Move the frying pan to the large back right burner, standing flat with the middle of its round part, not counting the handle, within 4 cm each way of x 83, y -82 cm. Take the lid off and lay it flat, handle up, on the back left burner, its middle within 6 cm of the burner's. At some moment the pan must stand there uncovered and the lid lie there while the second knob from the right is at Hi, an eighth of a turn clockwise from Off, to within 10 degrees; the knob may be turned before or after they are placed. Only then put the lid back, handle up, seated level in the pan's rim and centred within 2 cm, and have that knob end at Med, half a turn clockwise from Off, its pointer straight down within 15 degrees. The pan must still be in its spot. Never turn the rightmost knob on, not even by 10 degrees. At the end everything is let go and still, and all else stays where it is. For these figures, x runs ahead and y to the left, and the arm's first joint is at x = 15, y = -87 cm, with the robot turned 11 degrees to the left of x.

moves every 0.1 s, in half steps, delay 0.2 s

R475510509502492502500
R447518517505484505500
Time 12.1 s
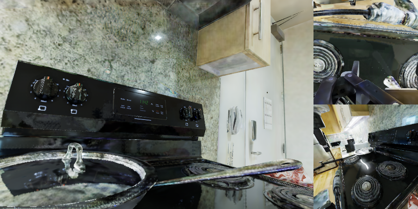C492 R577480294493600494426490434088e686398241

R403534532509470507492
R369546544513460510492
R346554555515452508488
R333558559515450508494
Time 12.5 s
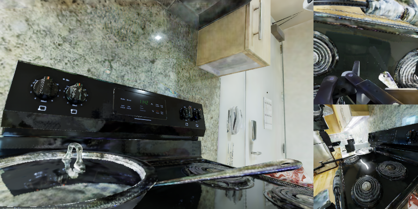C492 R566484298487599497435490424079e678396247

R327558562515448508490
R322558564517448510495
R322556564517448510491
R323554562517448510495
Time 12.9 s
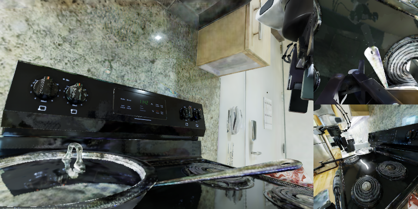C492 R546492304483598501453493412068e663394257

R335548557515452510492
R348544553515456510500
R392528538511468506500
R430514525508480503500
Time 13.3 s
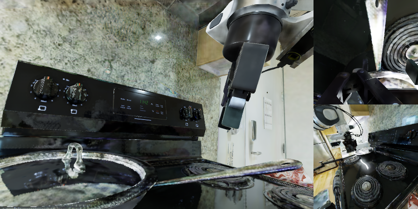C492 R524500312476597503475497403060e645397268

R462498515504488501500
R479488509504492502500
R487486506504494501500
R491488505
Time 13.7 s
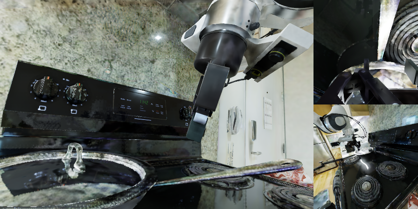C492 R516503314475597503482499402060e637399273

R496492503
R498498502
R502502502
R502504502
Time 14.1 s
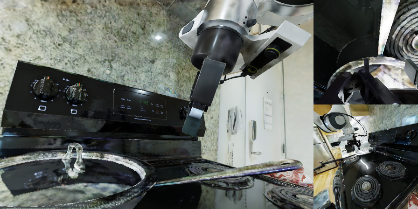C492 R515501315474597504484500401060e637400273

R502502502
hold
hold
hold
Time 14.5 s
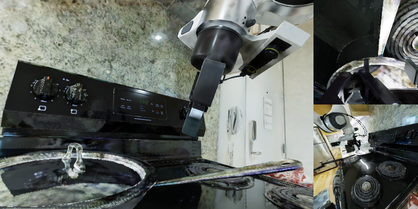C492 R515502315475597504484500401060e637400273

hold
R498526500
R494554499500502500500
R488586498
R482606498499504504500
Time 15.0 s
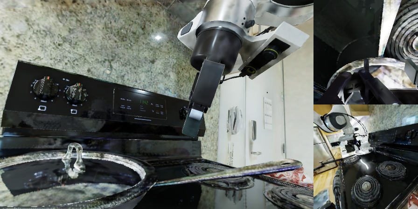C492 R515505315476597504485500401060e635401275

R480602495501506504500
R482590496501506504500
R485568494501506504500
R484550496501506504500
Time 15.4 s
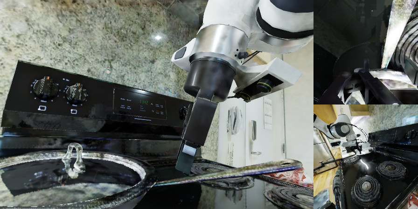C492 R513518316477597504485500401060e630404278

R488528496501506504460
R492512497501506504460
R492502499501506504460
R492498499501506504460
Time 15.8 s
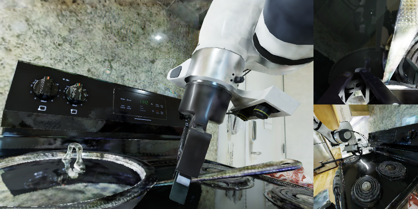C492 R512525315477597503485500401047e626407280

R494498499501506504462
R494498499501506504472
R496498499501506504481
R496498501501504504481
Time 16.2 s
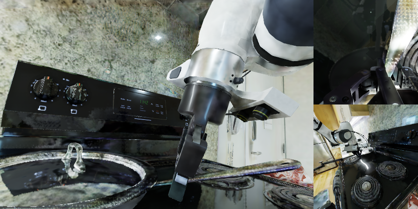C492 R512525315476597503484499401019e626407280

R498498502501504504481
hold
hold
hold
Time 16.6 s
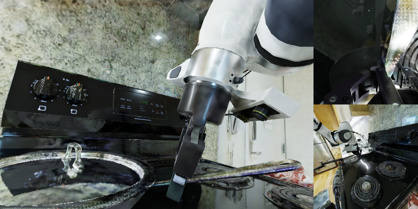C492 R511525315475597504482500402019e625407280

R504498502
R507486505
R509474507
R526462517
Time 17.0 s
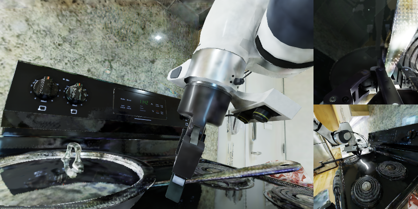C492 R511525315474597505482500402019e626406280

R541450529
R569448547
R591446562
R610450571498498498490
R622456572
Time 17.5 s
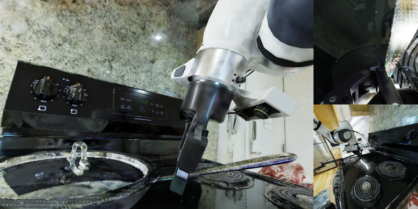C492 R517522322474596506481501402019e630405280

R624462571
R624464569498494500490
R621466566498494502490
R617466564498494502490
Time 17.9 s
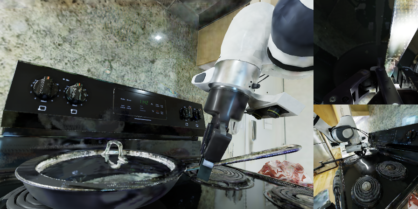C492 R533521335476597506481501402019e637401280

R613466563498494502490
R611466563498494502490
R609466564498492504490
R609466563498492504490
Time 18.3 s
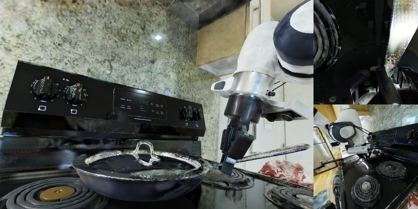C492 R549521346476597506482501402019e643399280

R605466560498492504490
R603466558496494503490
R601464558496494503490
R603466558496494503490
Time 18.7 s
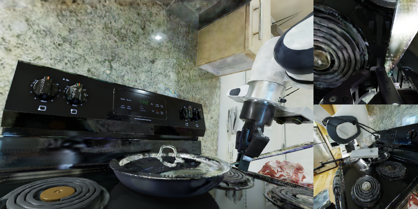C492 R563521357476597506484502401019e647398280

R603468560495496505490
R603470560495496505490
R605472560495496505490
R605476560493496505490
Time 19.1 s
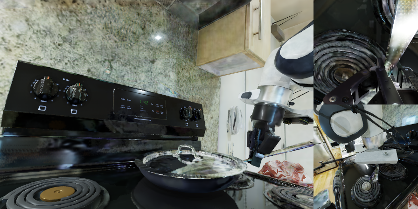C492 R578520368477597506485503401019e651397281

R601482561493496505490
R597488563495496505490
R579500557495496505490
R564512553495496505490
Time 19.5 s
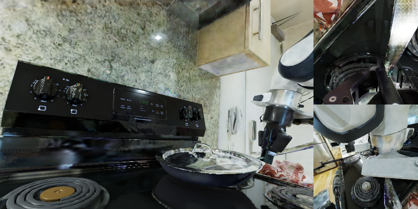C492 R594520377477597506484502401019e654397282

R537520541497496506490
R518524533497494506490
R501512526497494506490
R491500523499494506490
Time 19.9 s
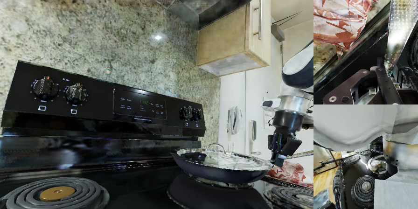C492 R604524382477597504483500401019e655398284

R489496519499496506490
R490496517499496506490
R490496517499496506490
R490496517499496506490
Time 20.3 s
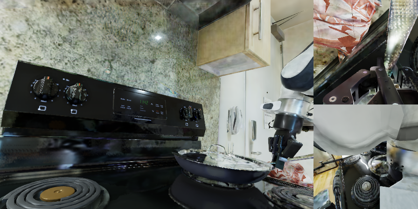C492 R604524383477597504484501401019e654399286

R490496515499496506490
R489496511
R490496503
R490496497
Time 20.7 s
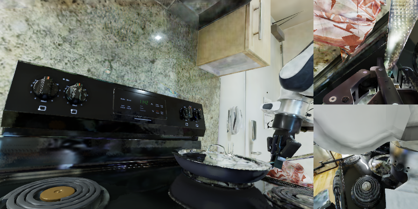C492 R604524385475597504486501401019e654399287

R491496493
R493496491
R495498491
R495498491
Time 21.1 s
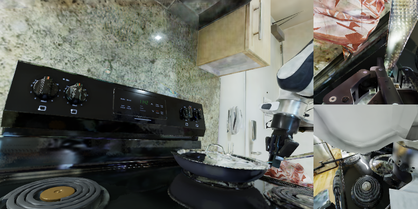C492 R604524386474597504486500401019e654399288

R495498493
R497498494
R499498494
R499498494
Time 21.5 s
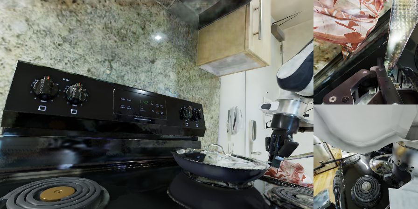C492 R603524385474597504486500401019e654399288

R499498494
R499498494500500498521
R501498496500500498521
R501498496500500498521
R506500497500502498514
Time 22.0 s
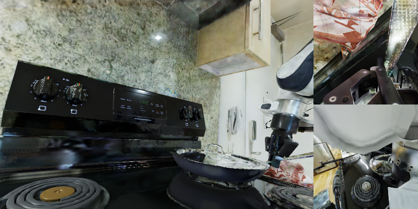C492 R602524385474596504486500401026e654399288

R512506498498502498505
R514508498
R514508498
R512508500
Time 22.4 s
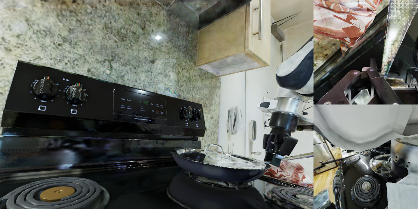C492 R601523385474596504486500401040e654399287

R510506499
R506506499
R504504499
hold
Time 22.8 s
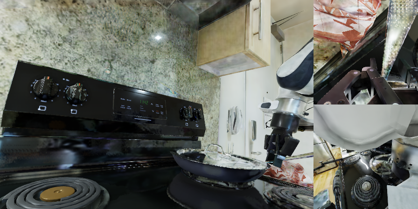C492 R603524385474597503486499401040e654399287

R496466501
R490430503
R465384504502502502510
R441350504501506504510
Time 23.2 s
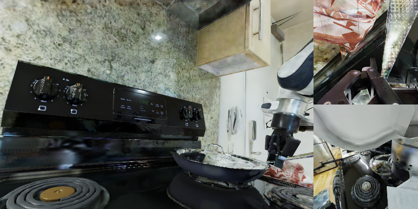C492 R603520385475597503486499401041e655398285

R399368503505526509508
R367402503506548513500
R335448501506560515500
R316480506508566517500
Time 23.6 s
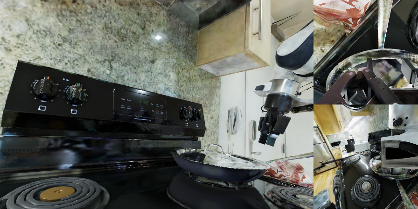C492 R592503385473596508475501403050e656397280

R319494513508564517500
R328502520508560517500
R382504525504542513500
R430504525503524508500
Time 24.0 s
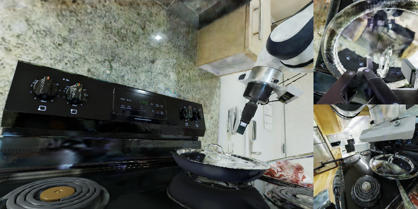C492 R565500383471593522443501418050e651397280

R468502528501512506500
R485498526501506504500
R487496523
R489498519
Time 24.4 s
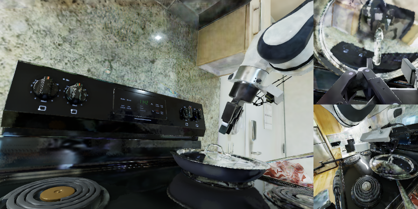C492 R560500383471593524437500422050e648399282

R490500517
R493504511
R493504505
R494502499
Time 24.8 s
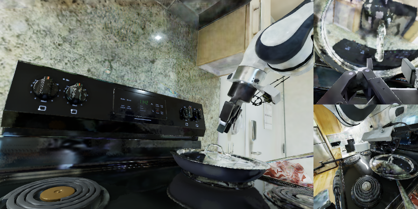C492 R559500386470592525437500423050e647399283

R496500498
R499498496
R501496496
R502498496
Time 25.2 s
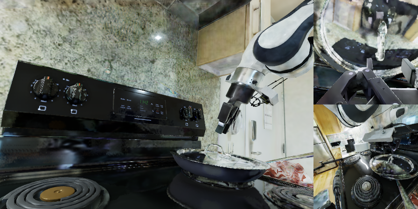C492 R558500386470592525437500423050e646400284

R502498496
R502498496
R502498496
R502498496
R502498496
R502498496
R502498496
R502498496
R502498496
R502500496
R502500496
R502502496
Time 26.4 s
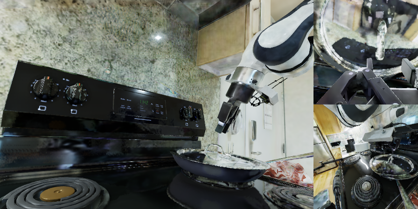C492 R558500386470592525437500423050e646400284

R502502496
R493530505498496498500
R484556514497494496500
R477574521495492493500
R470584528495492493500
R465578536497492496500
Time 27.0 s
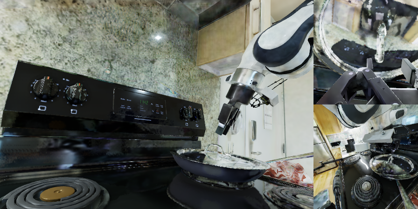C492 R558506385471593522438500422050e644401287

R465568538499492496500
R469546534500492498460
R474526531502494500460
R479512525502496500460
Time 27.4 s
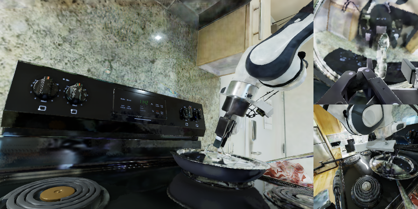C492 R556514387473594520440500420048e641404291

R483504522502496500462
R483504520502496500472
R486506518502496500481
R486506516502498500488
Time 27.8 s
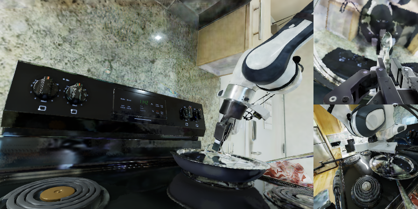C492 R556515388473594520440500420012e640405293

R488508513500498500488
R493508507500498500488
R498508504
R500508500
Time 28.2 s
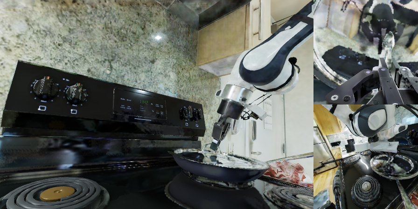C492 R554515390472594521441500419012e639406294

R502508498
R502508498
R499486496
R495464491
R471446474498496500490
R449428457500492500490
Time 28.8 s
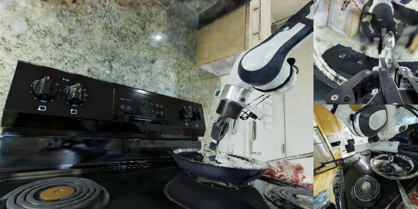C492 R553515390473594520441500419012e638406294

R412428432500482500490
R389434411502476500490
R374446395502470500490
R369456392504466499490
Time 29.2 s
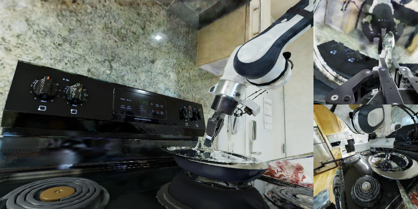C492 R540510380470594515450498414012e636406292

R366466396504466499490
R365470404506464499490
R363474408506464499490
R360474409506464499490
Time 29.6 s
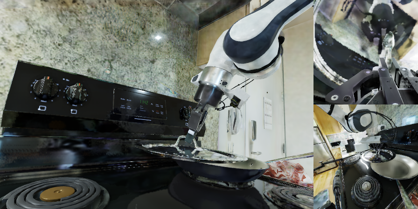C492 R522509364468594510464497407012e631408291

R358472411506464499490
R356470411506464499490
R354470411506464499490
R352470410506464501490
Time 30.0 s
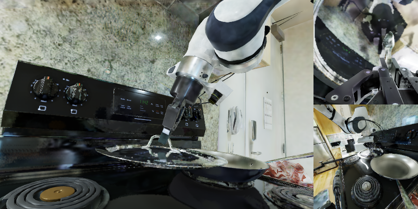C492 R499509346467594503485497401012e622414291

R350472410506466501490
R350472412506466501490
R363484422506468501490
R374496433506470501490
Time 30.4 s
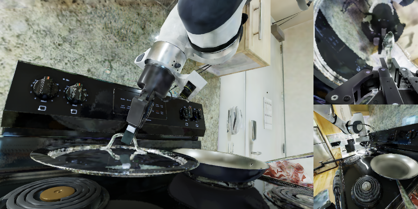C492 R482509332466594497501497400012e612422291

R403522457508480501490
R426542476508488501490
R451550490508496501490
R466546498508498501490
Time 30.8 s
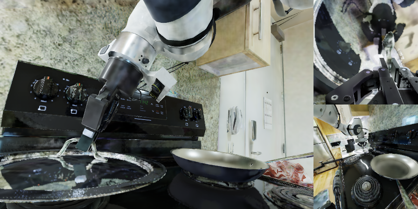C492 R467515322467594493513497401012e603433291

R473524503508500503490
R477504503509500505490
R481492504509500505490
R488494500508500503490
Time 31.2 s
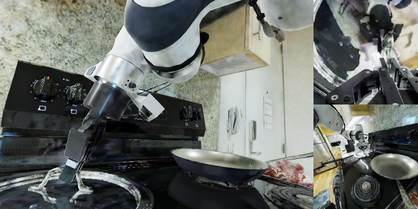C492 R464525321467594492513496401012e598441291

R490500499508500501490
R490508499508498501490
R490508499508498501490
R490508499508498501490
R492508497508500501490
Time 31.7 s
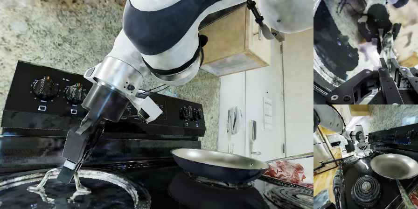C492 R464525322467594492513497401012e598441292

R492508497508500501490
R494508497508500501490
R494508497508500501490
R497508496506500499490
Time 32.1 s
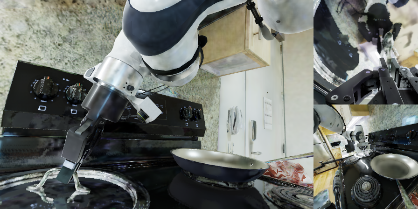C492 R463525322466594493513497401012e598442291

R499508496506500499490
R501508496
R502508496
R502508496
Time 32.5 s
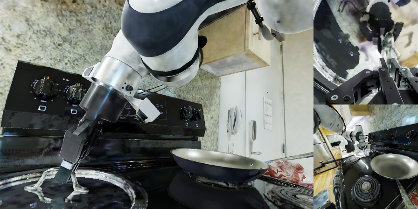C492 R462525322465594494514499401012e598442291

R504508499
R504508499
R504508499502502496528
R504508499502502496528
R504508499502502496527
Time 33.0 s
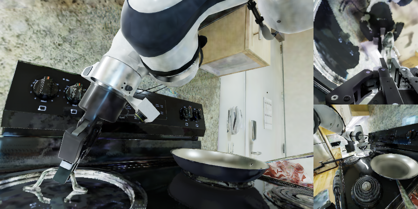C492 R462526321466594494515499401017e597442291

R502500498502502498519
R500486502500502500510
R501482504
R501482504
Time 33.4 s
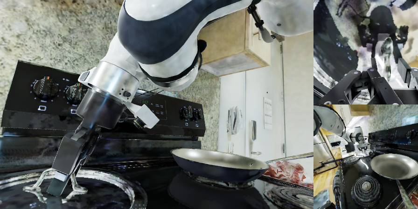C492 R462528321467594495515500401040e597443291

R504488502
R506492501
R508496499
R508498499
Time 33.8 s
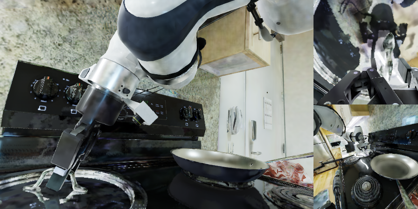C492 R462526321466594496514501401040e597443290

R508500497
R512472498
R516444498
R527412508498502502500
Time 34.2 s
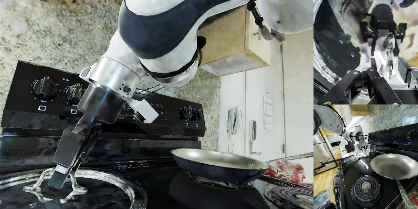C492 R463525322467594496514500401040e598441290

R537392513497504506500
R555386539494512513500
R573388560491518521500
R592400581492526527500
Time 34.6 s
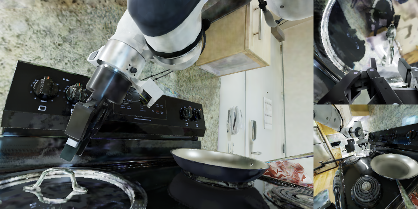C492 R465511326464593498511502401040e603434291

R607410591494528531500
R624426589498530530500
R632434584502530531500
R641446583507532527500
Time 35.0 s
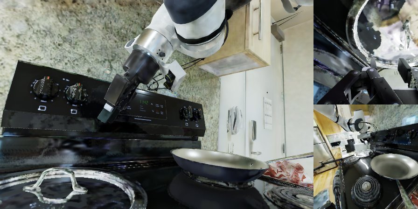C492 R478494345449586503493500400040e617419293

R643452583509534525500
R644462587513538524500
R643468593515540524500
R640474601515542524500
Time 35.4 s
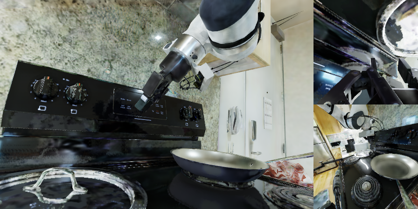C492 R497486362441579517474502403040e630409291

R637476609515544522500
R630476616517546524500
R623476621517548524500
R613478626516548528500
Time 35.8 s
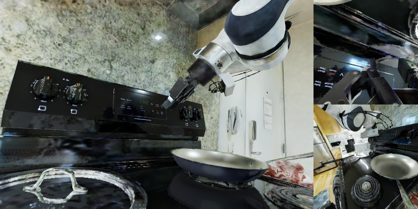C492 R514483378439571535455505411040e637404289

R606480631518548531500
R604478632520548533500
R601480636522548533500
R591484623522542531500
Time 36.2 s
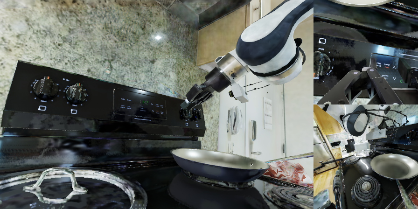C492 R531478397441558555434505425040e639404290

R581488607520538529500
R551494571515524522500
R523498539508514513500
R502500518505506509500
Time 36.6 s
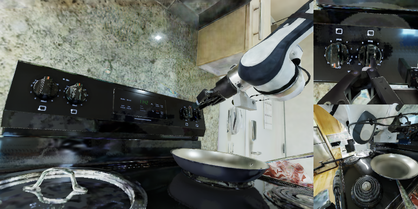C492 R545476414446544572421502439040e639406295

R491496509503502504500
R491496507503502504500
R491496507
R491498507
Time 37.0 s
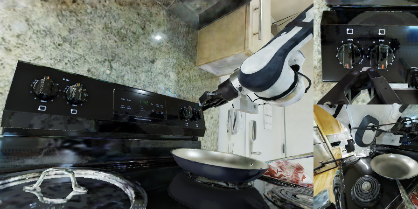C492 R547476415447543573419500441040e639407297

R493502507
R495502507
R499502508
R501500504
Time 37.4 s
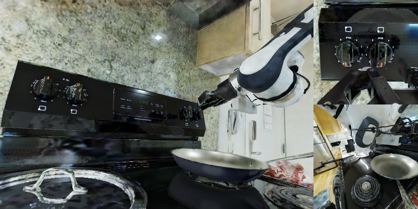C492 R546476415447541574419500441040e638408297

hold
hold
hold
hold
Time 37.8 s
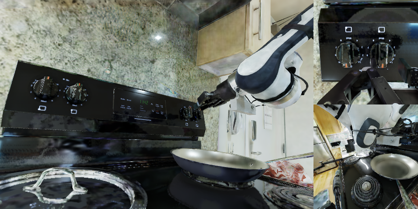C492 R545476416447541574419499442040e638409299

R488506517506498501500
R475514535510498503500
R464522548511498506500
R458528557511498506500
R459526553511498506500
R462518547512498504500
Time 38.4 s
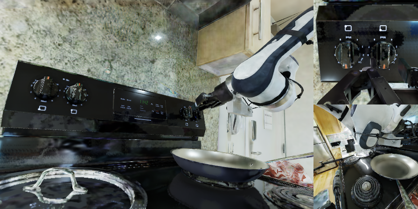C492 R543478420446537576418499443040e636412302

R469510534510496503500
R473502523506496501500
R480498512504496501460
R485496504504496499460
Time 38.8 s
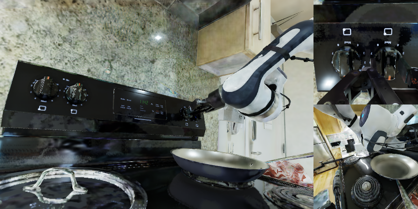C492 R540481426446534577418499443039e632418307

R486498500504494499463
R492498501502496498472
R497500506502496498481
R497500506502496498481
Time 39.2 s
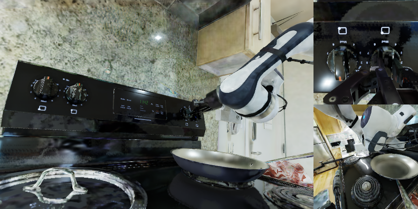C492 R538480426445533577418499443019e632419308

R497500506502498498481
R497500506
R497500506
R497500506
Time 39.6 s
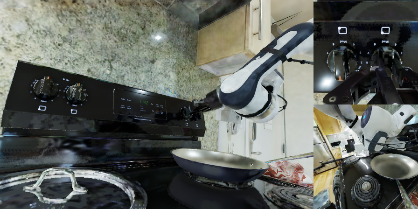C492 R538480426445533577418498443019e632419309

R497500506
R500498502485508522490
R502498500468518546490
R502498500453528567490
R502498500446532578490
R502498500441536583490
R504498501441536585490e513502510
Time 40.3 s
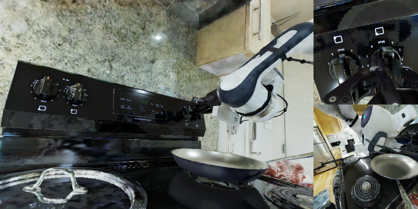C492 R538480426445533576417469454019e634419310

R504498501458528561490
R504498501475518537490
R504498501488510519490
R504498501493506511490
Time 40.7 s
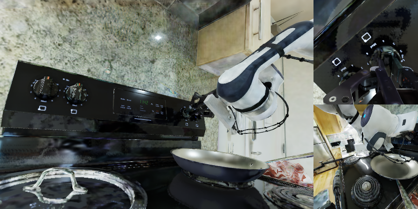C492 R538480426444533576428435475019e635419311

R504498501495506507490
R504498501497504506490
R504498501
R504498501
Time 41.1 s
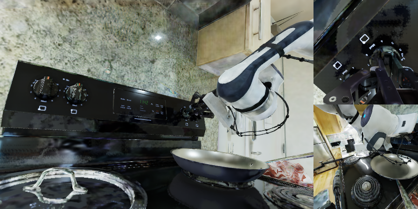C492 R538480426444533576430432479019e635419311

R504498501
R504498501
R504498501
R504498501480514530490
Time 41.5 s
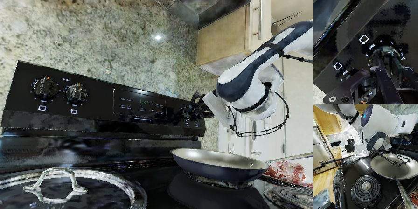C492 R538480426444533576432430480019e635419311

R504498501458526559490
R504498501441534581490
R504500502434538590490
R504500502431540596490
R504500502429542598490
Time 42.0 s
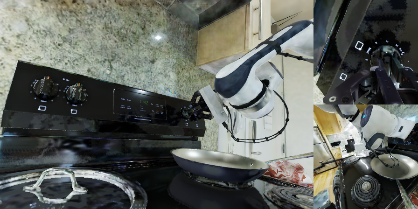C492 R538480426445533577457410508019e637420313

R504500502429542600490e525510521
R504500502429542600490e520508517
R504502502429542600490
R504502502428542602490
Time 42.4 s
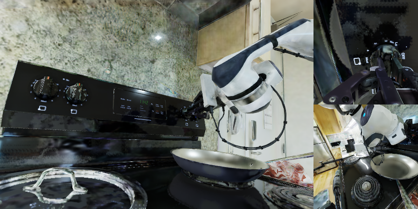C492 R538480426445533577516414548019e640422316

R504502502426542601490
R502502502426542601490
R502502502426542601490
R502502502428542602490
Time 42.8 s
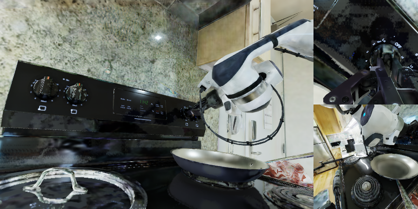C492 R538479426445533577564457564019e641422317

R502502502448530572490
R502502502470516545490
R502502502487506521490
R502502502495502509490
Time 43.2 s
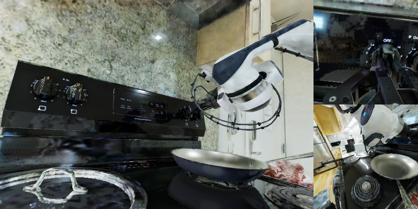C492 R538479426446533577581498558019e642422317

hold
hold
hold
hold
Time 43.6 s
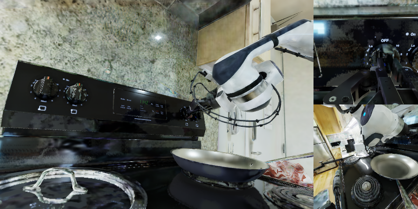C492 R538479426446533577582502557019e642422317

R502502502502496500521
R502502502502496498521
R502502502502496498521
R496502498502496498513
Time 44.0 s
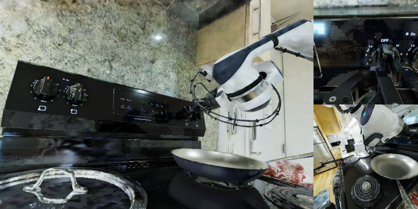C492 R539479426446533578583502556031e642422318

R489502493
R489504491
R491504491
R493504491
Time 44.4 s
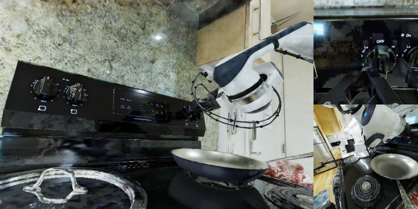C492 R539479427445532577582501557040e642423318

R497502494
R497500496
hold
hold
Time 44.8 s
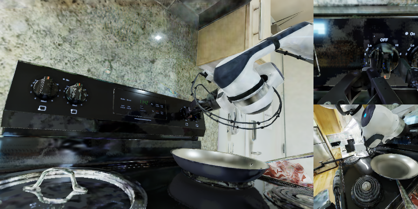C492 R538480426445532577582501558040e642423318

R517486476495498495500
R533476450489498491500
R514476409482484484500
R492480374477472479500
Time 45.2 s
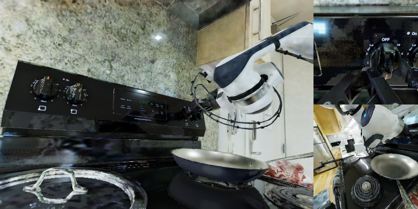C492 R538480424444533576581501559040e643420315

R458490345475458477500
R435502330477448477500
R424512325479444479500
R419518328480442481500
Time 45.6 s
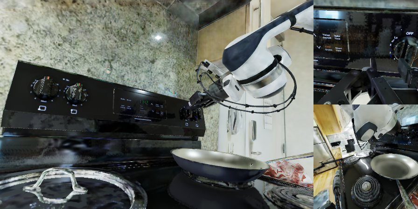C492 R531477406435547560569502572040e645411306

R410516339484442484500
R401510348486442486500
R388502356487442488505
R377496363487444492505
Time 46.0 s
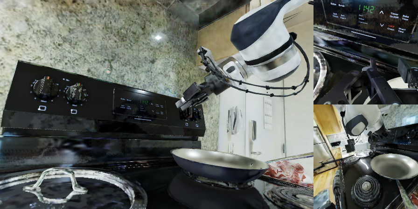C492 R517482381426558534546508588040e647407300

R363496373487446492505
R354502382487448492500
R349524392488452486500
R346544399490456483500
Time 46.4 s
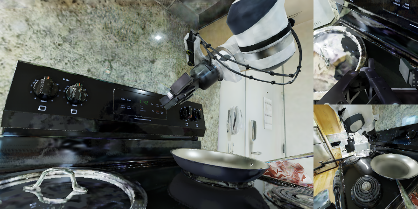C492 R501484358426566508521512597045e641408299

R353568402495460475500
R357584403500462470500
R370596400511466463500
R378602397517468460500
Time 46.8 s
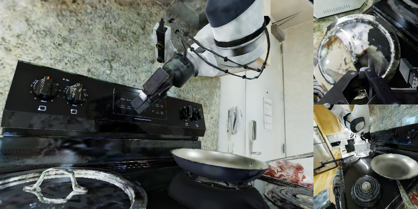C492 R484493340437577491502514599045e628415300

R395590406523474463500
R410576414524476467500
R432544451519484480500
R452520482509490491500e445548473
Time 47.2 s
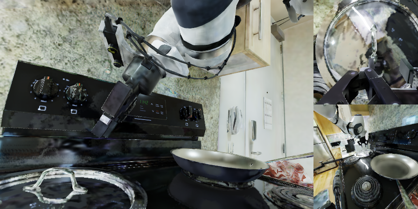C492 R472509323458590492490504599045e612425296

R467502504502494498500e469532488
R476496511
R478494499496496503500
R477496491495494505500
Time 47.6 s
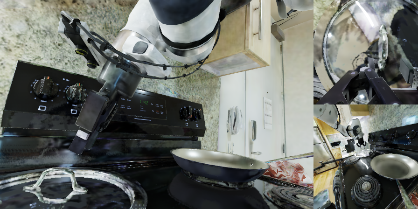C492 R468512322463593498489498599045e605430292

R477498487495494505500
R483500488498494504500
R491500493
hold
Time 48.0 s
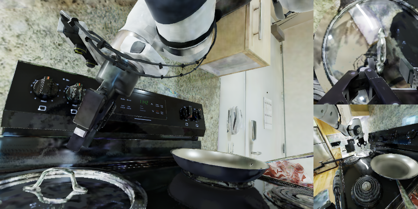C492 R466511321462592495487500599045e604432292

hold
R504498502
R504498502
R504498501
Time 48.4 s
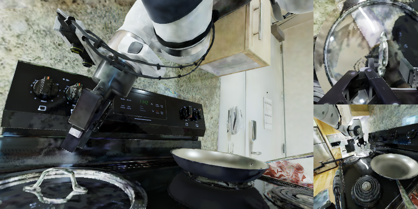C492 R465511321461592495486500599045e604433292

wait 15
R490528499500504498500
R478554497499506494500
R468570496501510494500
R458580499501510494500
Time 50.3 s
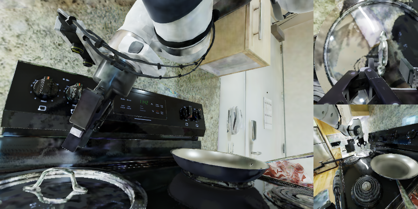C492 R466514320463593495487500599045e602434291

R451574502502510496500
R451566508502510496500e445586475
R458544511504508499460e456570478
R465524508502506500460
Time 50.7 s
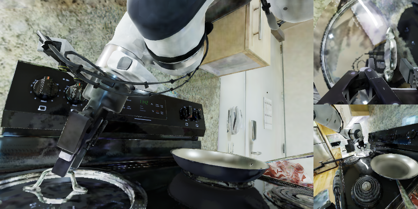C492 R464523319466594495490501599045e599439290

R467510502502502502460
R473504503500502502467
R477504503500502502476
R478506499498502502486
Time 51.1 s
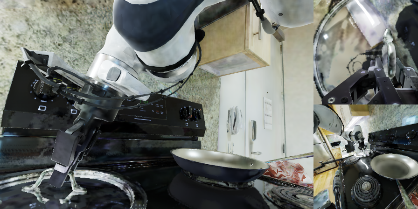C492 R462525320467594498491500600014e596443288

R478506499499502504488
R480506499499502504488
R486506500500502502488
R492506501
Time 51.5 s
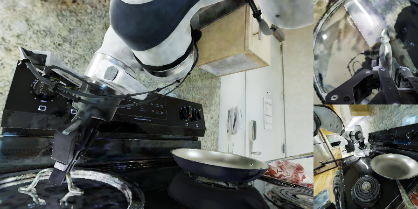C492 R460525320467594497492500600012e595445288

R496506503
R499506504
R501506504
R503484504
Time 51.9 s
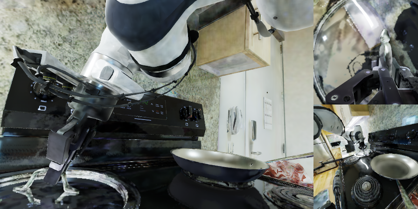C492 R459525320466594497492500600012e594446288

R507462507
R511428509
R517394512
R535372529e536418489
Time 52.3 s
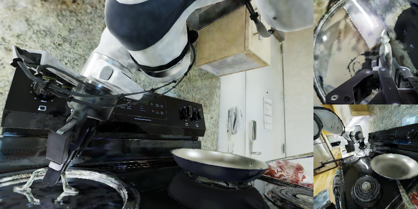C492 R460525320467594497492501600012e595445288

R555356545501504504490e552392489
R596374571501506504490
R634402588502506502490
R665432600502508500490
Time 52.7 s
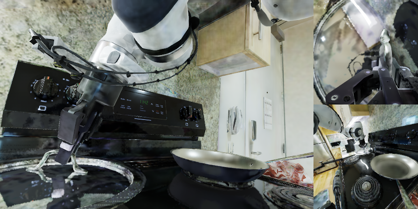C492 R462514325466594497495501600012e598440288

R680448606502508502490
R687456601504508502490
R688456593503508504490
R687454585503508504490
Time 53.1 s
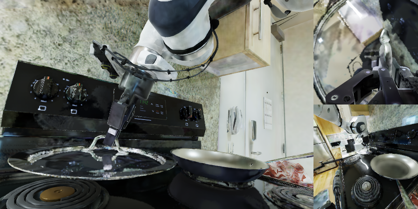C492 R481511343468595499502502600012e607428291

R685452582503506504490
R683452582505506505490
R679452582505506505490e600416473
R675452583505508505490
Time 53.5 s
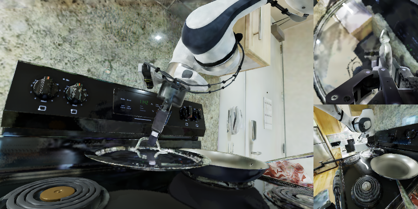C492 R505511360468595500508503600012e619418294

R671454583505508507490
R667454582507508507490
R665456584507506507490
R653460576507506507490
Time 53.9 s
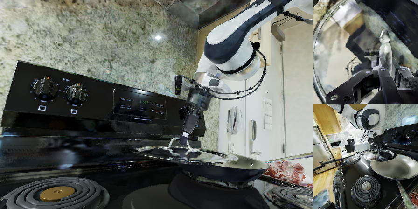C492 R531511378469595502515503599012e628412295

R639464566507506507490
R607480544505502507490
R577494526505498505490
R546498506507496505490
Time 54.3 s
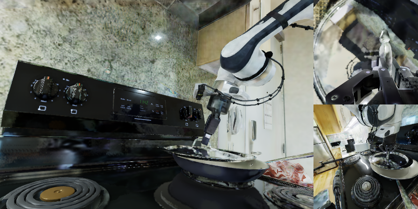C492 R549511390469595504520502598012e634410297

R525498495507496505490
R511488491507496505490
R509482489505496505490
R507480489505496505490
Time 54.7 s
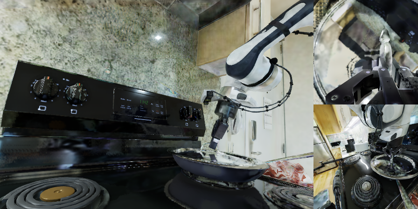C492 R554515393468595505520502598012e635409298

R507478489505496505490
R507478489505496505490
R507478489505496505490
R509478489505496505490
R509480489
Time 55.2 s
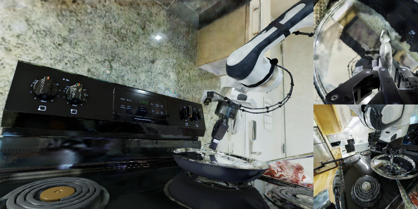C492 R553515392467594505519501598012e636409297

R509480491
R507484495
R502488498
R500494502
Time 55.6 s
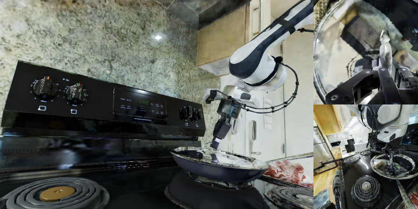C492 R555513391466594506518500598012e637408296

R498500504
R498504504
R498504504
R498504504
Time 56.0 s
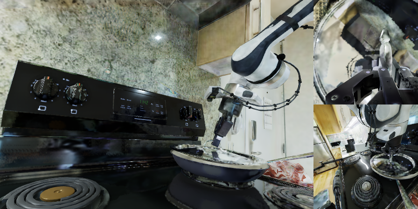C492 R555512391466594506518500598012e638407295

R502508502
R506510501
R510514499
R512516500
R508518499
R504518499
R500514500500500500533
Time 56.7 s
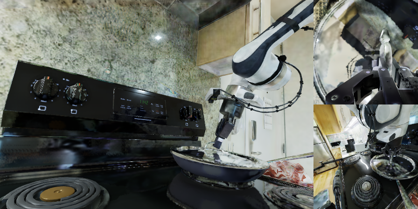C492 R557514390466594506518500598012e638407295

R500510502500500500533
R500508502500500500532
R502510500498498498523
R502514498498498498513
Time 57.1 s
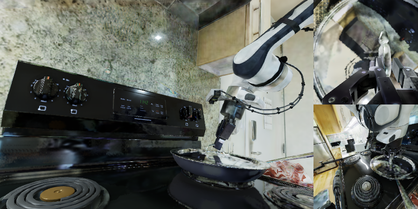C492 R557514391465594507519500598031e639407295

R502516498498498498505
R502516498
R502516498
R502516498
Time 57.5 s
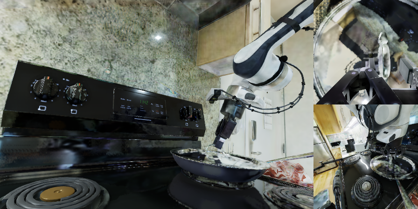C492 R557514391465594507519499598045e639407295

R502512498
R500506500
hold
hold
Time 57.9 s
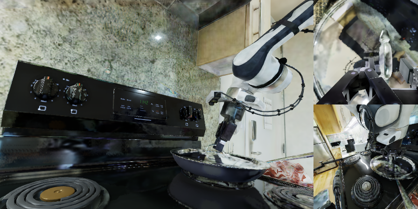C492 R557516390466594506518500598045e638407296

R504470501500500500510
R508442499500500500510
R519398496500500500527
R529360494500500498519
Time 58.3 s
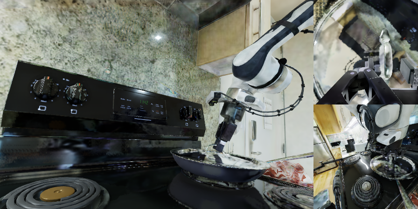C492 R557515390466594506518500598055e639406295

R535350492500502498531
R539356491501504496522
R533404492501504494513
R525450493499504494500
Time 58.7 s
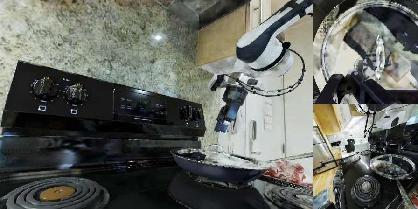C492 R559495390464593506516500599084e643403291

R516486498499504494500
R514502502499506492500
R512504504499506492500
R512504504499506494500
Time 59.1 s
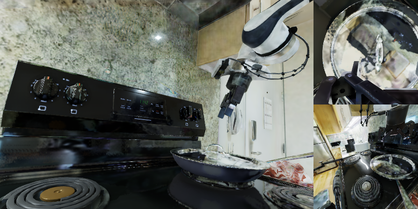C492 R561488389464593505516501599088e646401287

R508502503501504496500
R504500502
hold
hold
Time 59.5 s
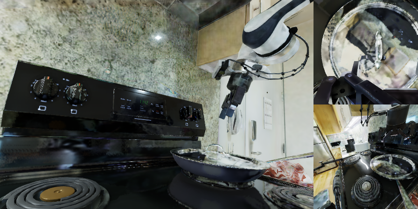C492 R562489389466594506518500598088e646401287

hold
hold
hold
hold
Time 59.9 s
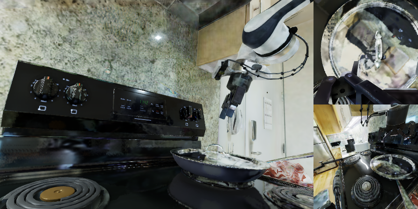C492 R562489389466594506518500598088e646401287

hold
hold
hold
hold
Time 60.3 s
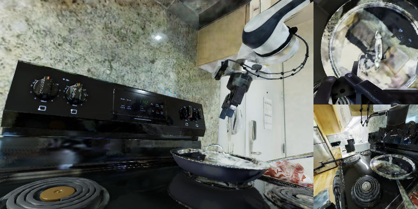C492 R562489389466594506518500598088e646401287

hold
hold
hold
hold
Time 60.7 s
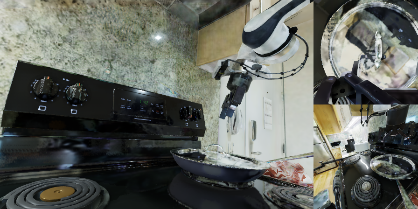C492 R562489389466594506518500598088e646401287

hold
hold
hold
hold
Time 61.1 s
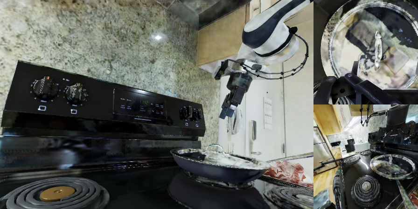C492 R562489389466594506518500598088e646401287

done
